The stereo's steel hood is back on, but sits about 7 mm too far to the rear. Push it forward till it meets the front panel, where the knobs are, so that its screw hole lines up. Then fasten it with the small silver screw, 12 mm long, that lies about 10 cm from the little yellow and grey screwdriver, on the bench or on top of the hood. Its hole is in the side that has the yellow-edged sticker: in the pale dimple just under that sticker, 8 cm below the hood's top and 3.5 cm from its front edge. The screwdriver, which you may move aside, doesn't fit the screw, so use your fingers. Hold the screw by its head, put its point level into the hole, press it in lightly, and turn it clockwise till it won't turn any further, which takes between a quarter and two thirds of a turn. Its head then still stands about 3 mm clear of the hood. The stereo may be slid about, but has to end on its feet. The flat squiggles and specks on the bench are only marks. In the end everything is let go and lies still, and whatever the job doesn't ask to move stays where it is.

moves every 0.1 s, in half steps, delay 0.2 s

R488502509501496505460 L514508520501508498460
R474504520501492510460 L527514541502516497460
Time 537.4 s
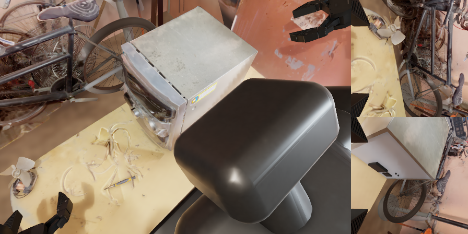C563 R589634398422558525533504594108e640625302 L407668270465558574591501542108e490652173

R454506535503484518460 L551526571503528495460
R443508546505480524460 L567532592503536495460
R437510549502480524460 L576536600503540495460
R437508549503482523460e480502562 L577536598503540495460
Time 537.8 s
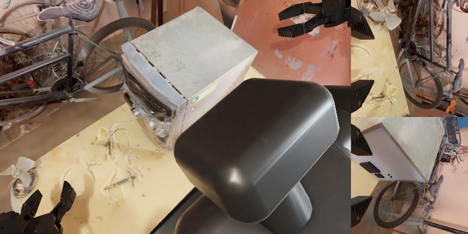C563 R582635404414548518523504597063e638626308 L416672283480558579597498525062e484652174

R437506549504482521460e480498562 L579536595502540497460
R440512546503484518463 L579534595503540499464
R456508532504490514475 L582534594502538501477
R472502521502494508489 L584534593502538501491
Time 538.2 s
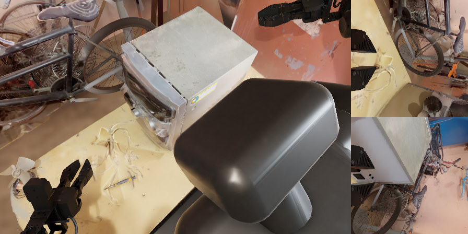C563 R571636412407536509511504599018e634627319 L430678300501556583600496501017e474653178

R487498511 L588532591501540503500
R494498503 L585532589500540504500
Re509488501 L584530586499538509500
Re509486501 L582530585498538511500
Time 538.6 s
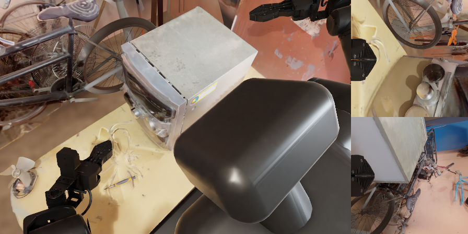C563 R566637416405531506508503600000e631628324 L448686320525556579595499470000e462655191

R500504500 L564520561500528507500
L540512539501518505500
L516508516498508503500
L506502506
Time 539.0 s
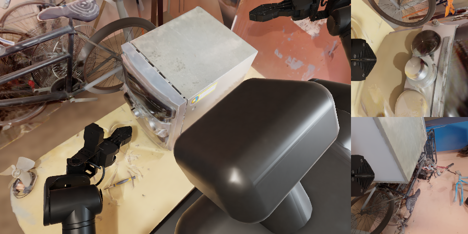C563 R566637416405531506507503600000e632627324 L461690333537558573588504452000e455656203

hold
hold
hold
hold
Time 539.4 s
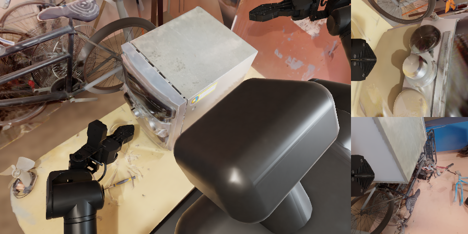C563 R566637416405531506507503600000e632626324 L461690334537558572587504451000e455656205

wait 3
L512500512
L523502520
L532502528
L532504528
L525502524
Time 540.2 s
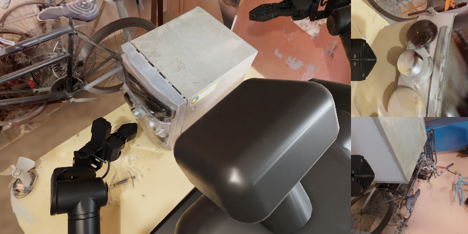C563 R566637416405531506507503600000e632626324 L465690336538558572587504451000e456656207

L519502518
L525500517
L500500500500500500500
L500500500
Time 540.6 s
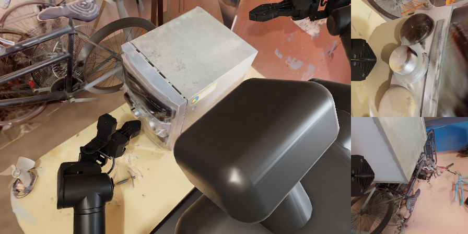C563 R566637416405531506507503600000e632626324 L467691339537559572587505451000e457657210

L505500507
hold
hold
hold
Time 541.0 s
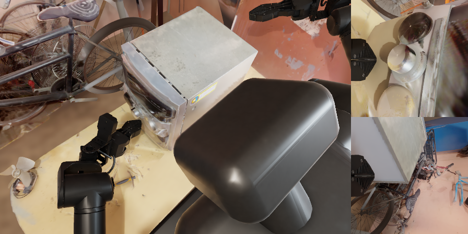C563 R566637416405531506507503600000e632626324 L467690339537559572587505451000e457657210

L501504503
L502502504
L504502505
L509500505
L510500506
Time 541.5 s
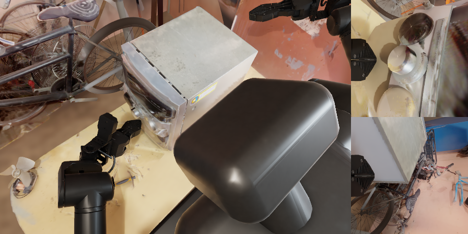C563 R566637416405531506507503600000e632626324 L467691339536559572587505452000e457657210

L515498506
L518498508
L521496508
L524496510
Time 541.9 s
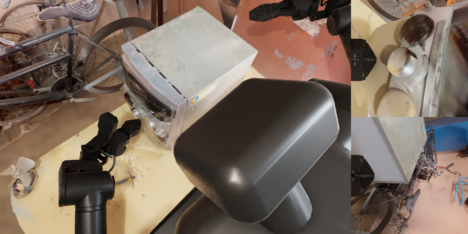C563 R566637416405531506507503600000e632626324 L466692340535560572588506453000e457657211

L529496510
L533494510
L500500500500500500500
hold
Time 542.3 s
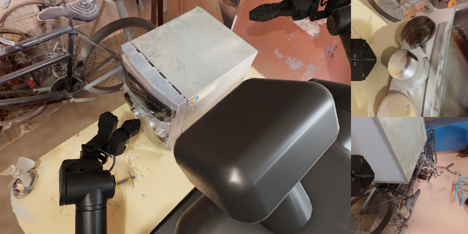C563 R566637416405531506507503600000e632626324 L466692340534561572588506453000e457658211

L505500503
hold
hold
hold
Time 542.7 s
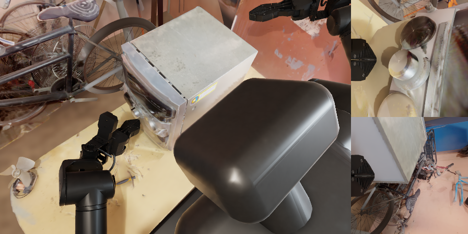C563 R566637416405531506507503600000e632626324 L465692340534561572588506453000e456657211

hold
R488500488500492504500 L495500485495510509515
R476498477500486507500 L489502471492520518515
R459496462500478512500 L478502450486532531513
R449492452500472516500 L480504435480544539506
R444494449500470516500 L485500435480550542500
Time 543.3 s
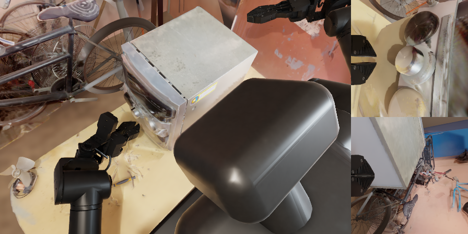C563 R563637413404528499500503600000e631627325 L464693335535567565582511444011e451654211

R446494450500470516500e491496520 L495500441483552541500
R455494458501474514500e496490519 L506504443486552540500
R466502466500480507500 L511502446487554539500
R475500479500490504500 L515502446488556537500
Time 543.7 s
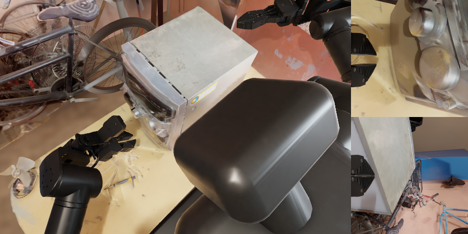C563 R551635401404515477477501597000e628628329 L461694321530586540548522415015e436643212

R483496485 L513502450489556535500
R486496487e512488495 L514504448488558532500
R488500488e516484496 L513504450488558532500
R489504487 L514502453488558532500
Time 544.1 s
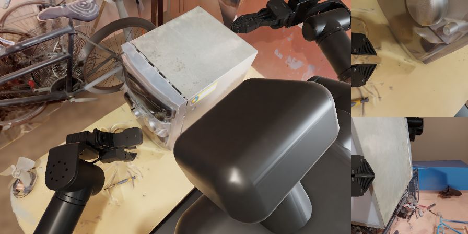C563 R548635398405513473473500596000e628628330 L464695311521595523510522403015e430637215

R489504484 L518500453486558531500
R487502483 L516498456485556530500
R489502484 L514498457482552531500e487472550
R490502485 L510496471487536522500e484468544
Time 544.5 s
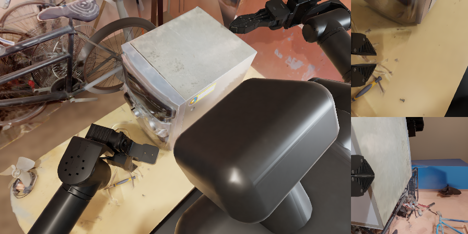C563 R546634397404514474474500596000e630626329 L467695300502600506461506408015e427632222

R489502484e510488499 L506496482491524516500
R488502481e512484500 L502498489496512507500
R486502480499494497500 L502500497
R487502479498494499500 L500498500e485472510
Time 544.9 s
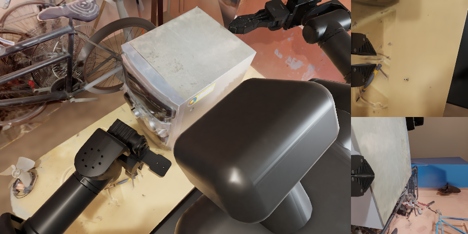C563 R545634397404513476476500597000e631625328 L468695296491600499444494417015e426628228

R487502479498494499500 Le483466513
R489502480500494500500 L496498500
R491502481500492500500
R491502481500492500500
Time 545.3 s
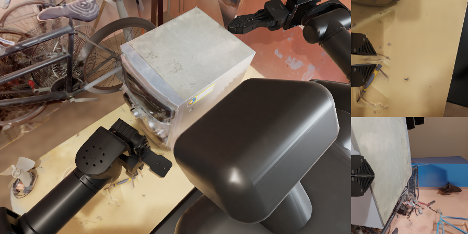C563 R545634397404514476476501597000e632624328 L468695296491600500444495418015e424625230

R491502481498494499500
R491502481498494499500
R491502481500494500500
R491502481500492500500
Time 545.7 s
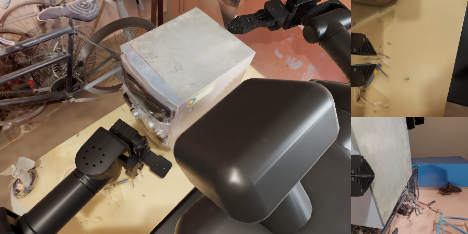C563 R545634397404514476476501597000e632624328 L468695296491600500444494418015e424625229

R491502481500492500500
R491502481499492502500
R491502481497494501500
R491502481498494499500
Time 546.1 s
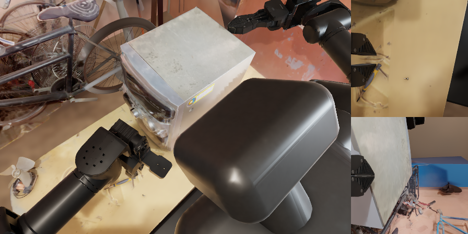C563 R545634397404514476476500597000e632624328 L468695296491600500444495418015e424625230

R491502481500494500500
R492502482500494500500
R492502482500494500500
R502500492498496499515 L502506489509498493500
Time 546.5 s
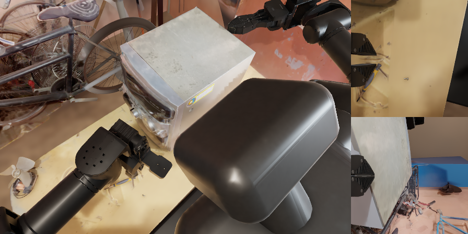C563 R545634397404514476476500597000e632624328 L468695296491600500444495418015e424624228

R515496502498500499515 L506512478517498487500
R528476516500504500513 L508514447510498492500
R537458531500506500506 L515514427502500501500
R516442512502500501500 L515534435493500505500
R492434490502494501500 L512554444484500507500e507514500
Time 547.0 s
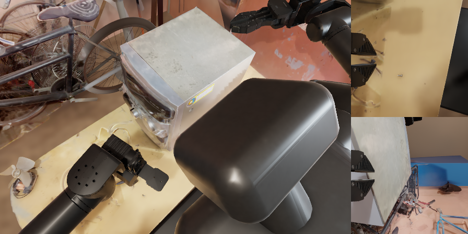C563 R548631399404514477477501597013e633622328 L469697289495600507445503417015e422624219

R486450485500492500500e510472511 L504548465487498506500e505510512
R490468489501494498500e508474510 L499532478493498505500
R497490494 L497514494
R499494497 L498506499
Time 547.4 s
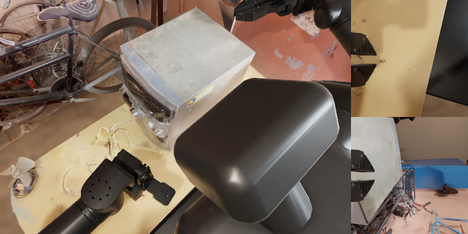C563 R547620398405514473473501596014e634618330 L470706279491600500446495416015e423626217

hold
hold
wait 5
L503506499
L504514498
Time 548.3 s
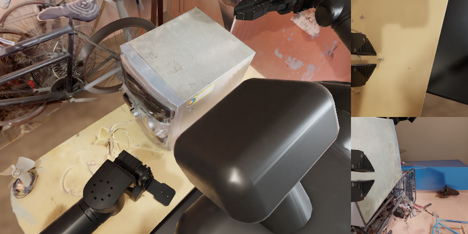C563 R547620398405514473473501596014e635617330 L470706279491600499446494416015e423626217

L505516496
L504516498
L500512500
L497510501
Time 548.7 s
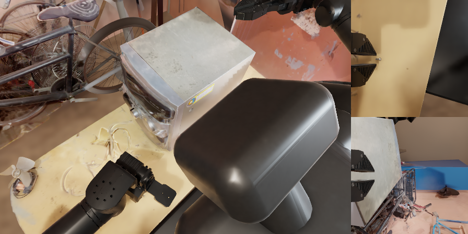C563 R547620398405514473473501596014e635617330 L471709279490600499446494416015e424627217

L497508501e495490509
L498508499e494490510
L497504501
L497504501
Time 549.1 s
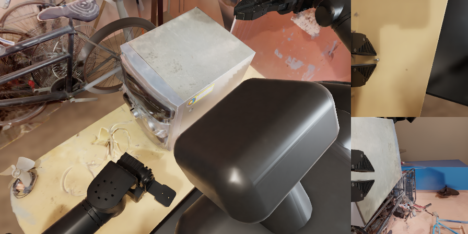C563 R547620398405514473473501596014e635617330 L470711279491600499446494416015e424627218

L499504502
L499506502
L497504501
L497504501
L497504501
L497504501
L497504501
L497504501
L497504501
L497504501
L497504501
L497504501
L497504501
L497504501
L497504501
L497504501500498500485
L500502500500498500485
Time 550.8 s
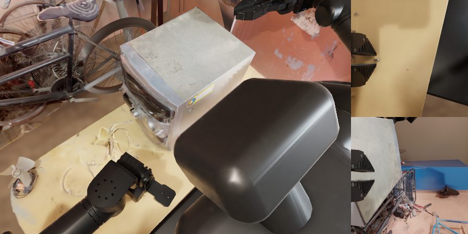C563 R547620398405514473473501596014e635617330 L470711279491600499446494416015e423626218

L498502496499498502491
L498502496
hold
hold
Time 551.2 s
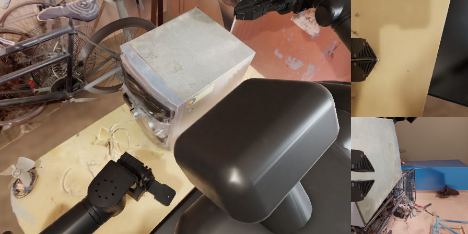C563 R547620398405514473473501596014e635617330 L470711280490600500446495416002e423626218

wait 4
R518518492492502502500 L501484498501498498499
R537534485485506505500 L503468499505496496499
R565564473473516507500 L512442512515488490499
R582580462465520508500 L520428521522482485499
R586590448462520506500 L532438528526478480499
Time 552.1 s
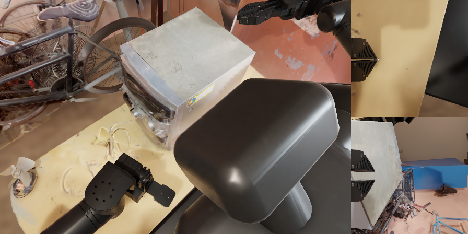C563 R554626394403509476477510597014e636620323 L471706279493600503450499413002e423625215

R578590439461518503500 L539454532527476478499
R561588424461514500500e524496407 L542466531527476478499
R546588413462512498500e521486413 L543470530528476477499
R519588400461506496500 L542474531528474477499
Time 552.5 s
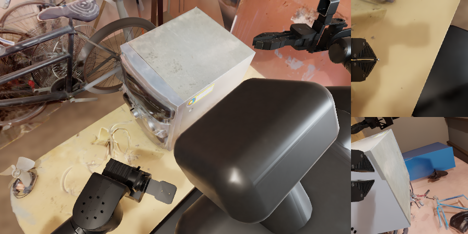C563 R569643382401501487488535593014e640624305 L478696285506598521467522408002e423623207

R495584393459502495500 L542474531525474477499
R459574400463496497500 L541474529525476477499
R436568407467494497500 L539472528524476479499
R417558412472494493500 L529480514516484484499
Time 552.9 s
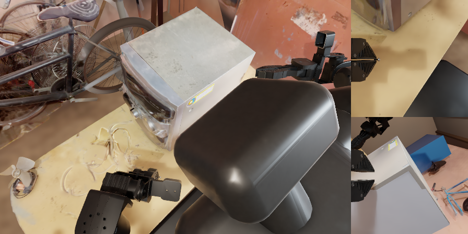C563 R569657365401501489491556582014e643622292 L485692291514591539487540409002e424625201

R411554415475494492500 L522484510511490490499
R406548415478494490500 L506490506505494496499e509510489
R405546417480494486500 L506492506e507508492
R404540414484496484500 L501494503
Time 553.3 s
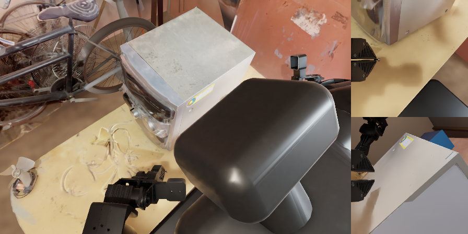C563 R553669349401504485492571570014e642622286 L490689294518585549501549413002e427628197

R405538412488498481500e485516466 L500494504
R406534408492498479500e482516459 L500494504
R405530409496500479500 L500496504
R406524408502498476500 L501496503
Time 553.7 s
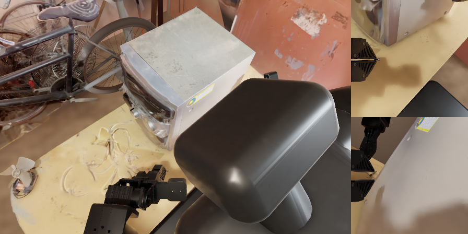C563 R532680330403519482504579561014e639625280 L490689294518585549501550413002e428629197

R406520403507498472500
R409508403517498471500
R411502399522496471500
R421490401521500475500
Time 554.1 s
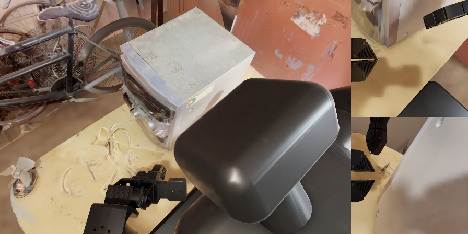C563 R517686314409539484520573565014e636627275 L490689294518585550501550414002e428629197

R430480406520504477500e475522483
R451478425511504485500e486516496
R469478447506500494500
R487492479
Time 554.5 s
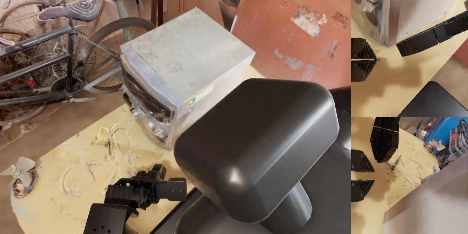C563 R504687297419559494535556575014e632631270 L490689294518585550501550414002e428629197

R492492490
R497498501
hold
hold
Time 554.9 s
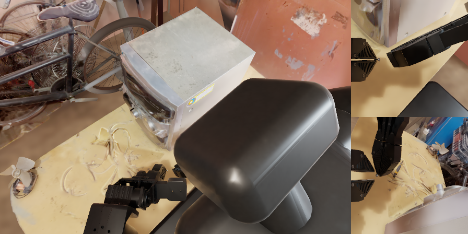C563 R501685292421561495536554576014e631632270 L490689294518585550501550414002e428629197

hold
R491504499
R485510498
R481514496
R481516496e493520528
R483514497e497518533
R486512496
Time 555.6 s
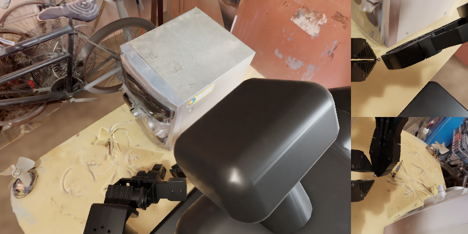C563 R498687292421561496537554575014e629635271 L490689294518585550501550414002e428629197

R489508498
R493506500
R496504500e500504516
Re503502515
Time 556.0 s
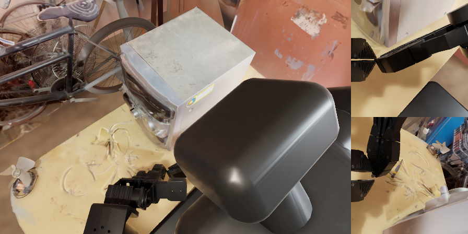C563 R496689292420560495536554576014e628637274 L490689294518585550501550414002e428629197

hold
hold
hold
R500500500500500500486
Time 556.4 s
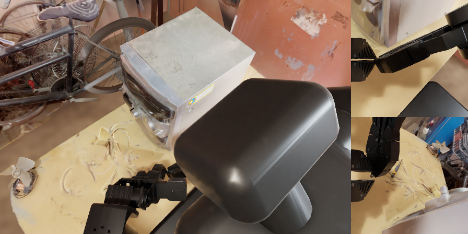C563 R495689292420560495537554576014e628638275 L490689294518585550501550414002e428629197

R500500500500500500486
R500500500500500500491
R500500500500500500495
R501500498500500500495
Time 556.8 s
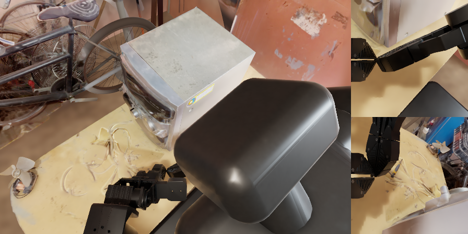C563 R496689292421561495537554576005e628638275 L490689294518585550501550414002e428629197

R501500498500500500495
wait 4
L500500500500500500519
L500500500500500500519
L500500500500500500516
L500500500500500500507
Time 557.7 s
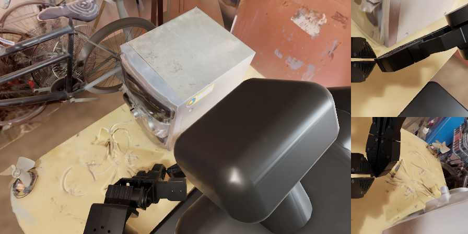C563 R496689292421560495537554576005e628637276 L490689294518585550501550414009e428629197

hold
hold
hold
hold
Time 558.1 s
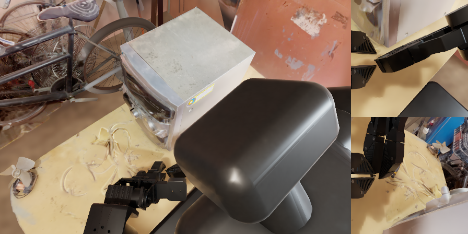C563 R496689291421561495537554576005e629637275 L490689294518585550501550414020e427628197

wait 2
R508490507502502501495 L492494498
R516480512503506502495 L484488495
R529466522510512503495 L468476491
R538456527511516504495 L460466488
R543448530513520505495 L452462491
R547444539516522505495 L452460491
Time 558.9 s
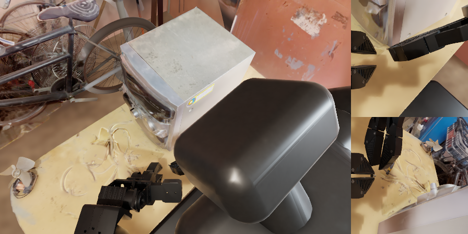C563 R499684295419559503540551576006e633631274 L486685292519585549501550413020e426624193

R545442538513524505495e543418497 L463470492
R542440543515524506495e536424498 L473478495
R538442543517524507495 L488490497
R535444546518526506495 L495496501
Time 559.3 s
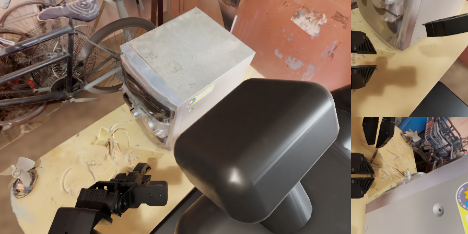C563 R509670307419552527552543574006e642614271 L478679290518585550501550414020e424614187

R531448546516526505495
R525448549517528507495
R516458544517526507495
R512472535515524506495
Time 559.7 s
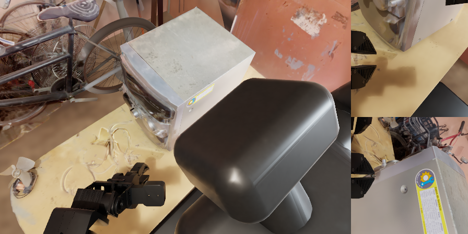C563 R515657318423542549563535569006e644606267 L478678290518585550501551414020e424613186

R505482526512518507495
R500488516509514505495
R499494509503508502495
Re498508503
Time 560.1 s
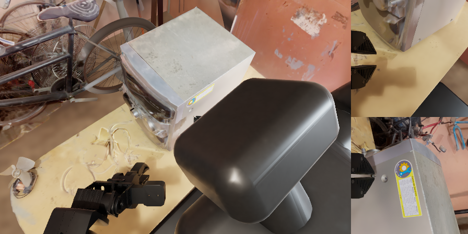C563 R516653323429534562571531563006e642606263 L478678290518585550501551414020e424613186

hold
hold
hold
hold
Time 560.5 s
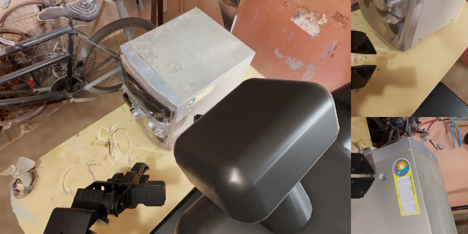C563 R516653324430534563571531563005e641608262 L478678290518585550501551414020e424613186

R498498503
R499498506
R498498508499502502495
R499500506
R498500508
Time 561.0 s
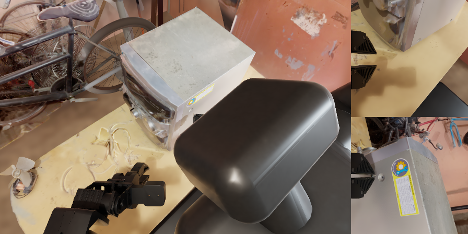C563 R516652324430534563571533562005e641608262 L478678290518585550501551414020e424613186

R499500509e501512510
R500498507e502512513
R497498505
R494500506
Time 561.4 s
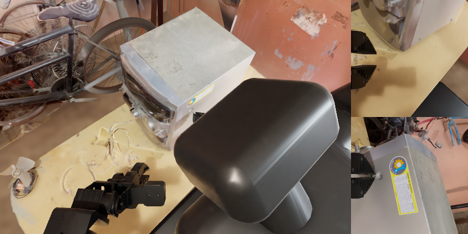C563 R516652325430534563572533561005e641610263 L478678290518585550501550414020e424613186

R496500507
R498500508
R496500507
R495498509
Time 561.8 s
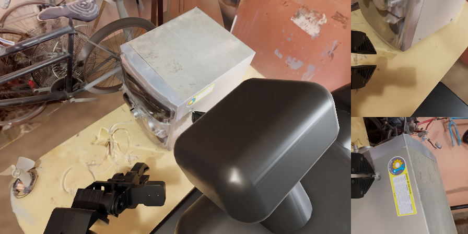C563 R515652326430534563572533562005e641611264 L478678290518585550501550414020e424613186

R494498506e498516511
R496500502e500514512
hold
hold
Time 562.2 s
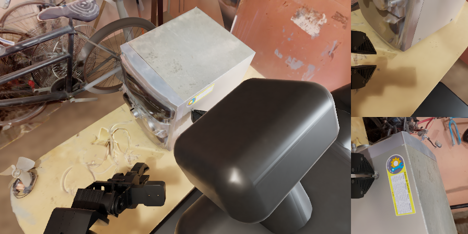C563 R514652328430534563572533561005e640613264 L478678290518585550501550414020e424613186

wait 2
R497498498490502513495
R497498498478500526495
R495498497467498541495
R495496497460498548495
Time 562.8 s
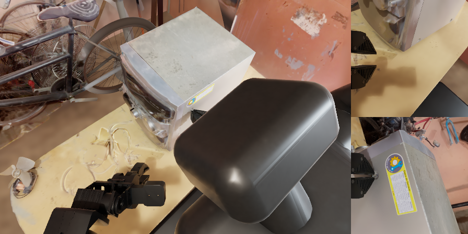C563 R514652327428532561569545557005e641613266 L478678290518585550501550414020e424613186

R496496495459498550495
R496496495459496550495
R496496495459496550495
R496494495461498551495
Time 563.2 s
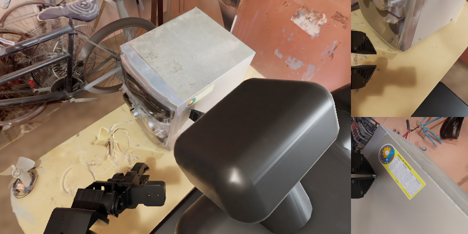C563 R513652327419523554548578540005e643611269 L478678290518585550501550414020e424613186

R496494495461498551495
R496494495458496552495
R496494495466496543495
R496494495474498533495e502508517
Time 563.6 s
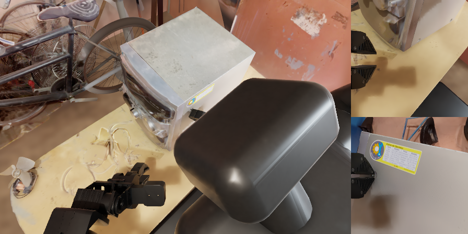C563 R513651327413503548508599508005e645613277 L478678290518585550501550414020e424613186

R498496496487498518495
R498496496497498505495
R498498496
R498498496
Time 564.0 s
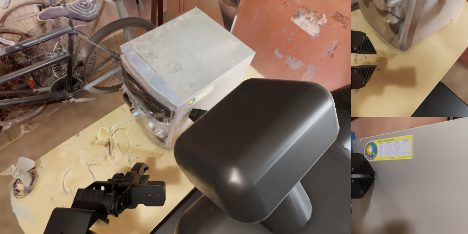C563 R513650327412496548494600496005e645614282 L478678290518585550501550414020e424613186

R498496496
R498496496
R498498496
R498498496
R498498496
R498498496
R498498496
R498498496
R498498496
R498496496489498515495
R499496497479498527495
R498494499470498540495
R500494500462498549495
R500494500460496553495
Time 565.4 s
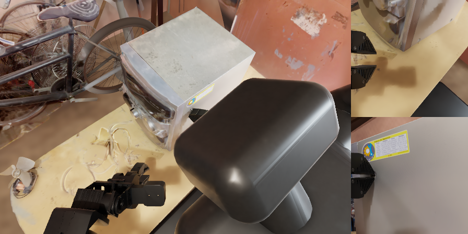C563 R513650327413490549480597485006e645616284 L478678290518585550501550414020e424613186

R499494502458496552495
R501494503458498552496e477542503
R500494504458500552496e471550494
R501494505457500554495
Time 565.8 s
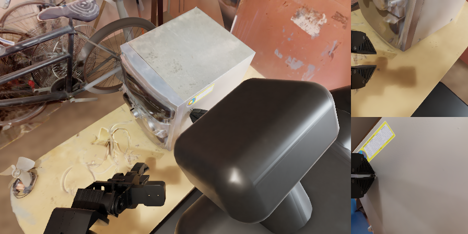C563 R513649327419474553448573456005e642622289 L478678290518585550501550414020e424613186

R501494505459500555495
R501496505459500555495
R500496507457500554495
R500498507465502544495
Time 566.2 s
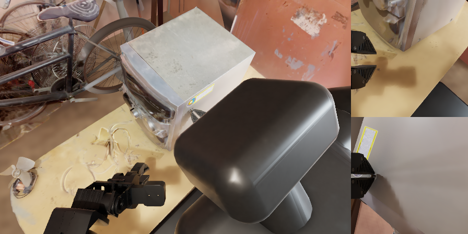C563 R514648328431464563428532439006e636631289 L478678290518585550501550414020e424613186

R499498506472502537495e463536483
R499498506483502520495
R497498505497500505496
R497498505
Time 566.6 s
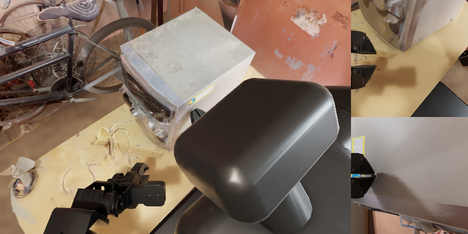C563 R515648328442462572424494435005e629639287 L478678290518585550501550414020e424613186

R497498505
R497498505
R498498503
R498498503
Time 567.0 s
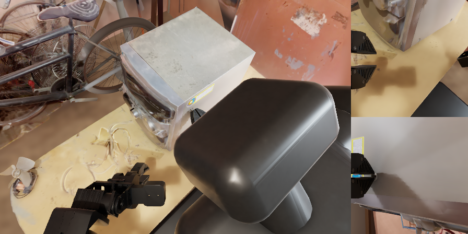C563 R515648328442462572424493435005e628641287 L478678290518585550501550414020e424613186

R498498503
R498498503
R498498503
R498498503
R498498503
R498498503
R497498505492500509496
R499498506483500520496
R501500505475502531496
R501500505469502537496
R501502505467500541495
R501502505466500543495
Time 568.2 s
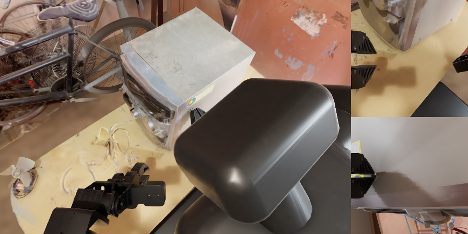C563 R515648329448463577427472438005e624643286 L478678290518585550501550414020e424613186

R500502504471500534495
R498502503485502517495e479516516
Re492508518
hold
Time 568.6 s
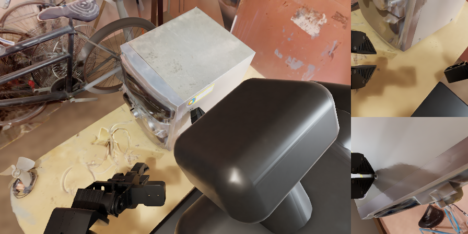C563 R516648329458469585438441447006e617649285 L478678290518585550501550414020e424613186

hold
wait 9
R498500503501500498517
R498500503501500498517
R499500502501500498514
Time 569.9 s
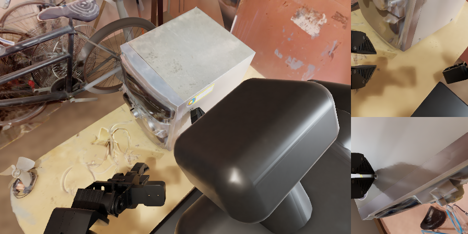C563 R516648329458468585439441447007e616649287 L478678290518585550501550414020e424613186

R498504499499498497506
R498504499
hold
hold
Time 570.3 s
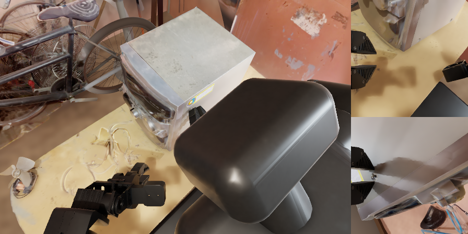C563 R515648330457468585439442447021e617649287 L478678290518585550501550414020e424613186

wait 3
R504500493514500485500
R509498489526502471500
R526500487524502470500
R540502484519502476500
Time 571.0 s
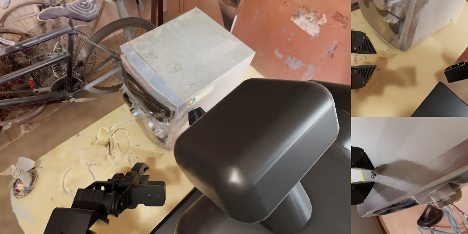C563 R515648328454466582435450443021e619648287 L478678290518585550501550414020e424613186

R546504481515502483500
R548504482511502485500e538466506
R536502486508500491500e530474508
R523500488506498494500
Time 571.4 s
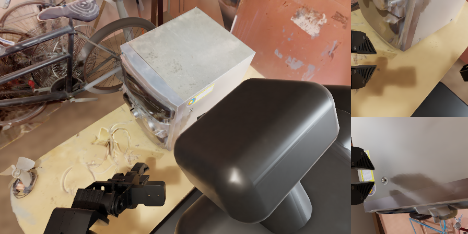C563 R524648324450463578427469439021e627641287 L478678290518585550501550414020e424613186

R512500495
R504500500
hold
hold
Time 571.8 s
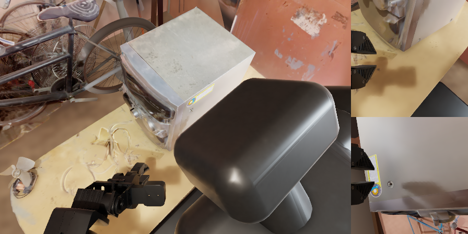C563 R527649323448463577427473437021e630638288 L478678290518585550501550414020e424613186

hold
hold
hold
hold
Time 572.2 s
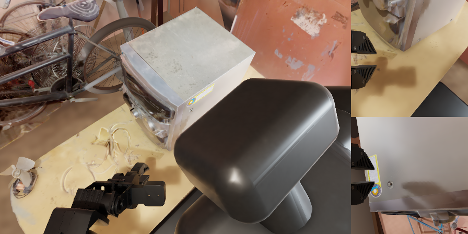C563 R527649323448463577427473437021e630638288 L478678290518585550501550414020e424613186

hold
hold
hold
hold
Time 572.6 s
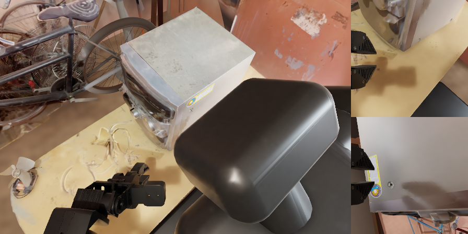C563 R527648323448463577427473437021e630638288 L478678290518585550501550414020e424613186

hold
hold
hold
hold
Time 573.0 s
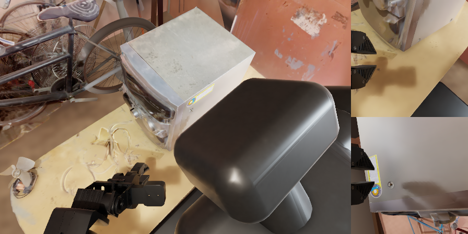C563 R527648323448463577427473437021e630638288 L478678290518585550501550414020e424613186

done
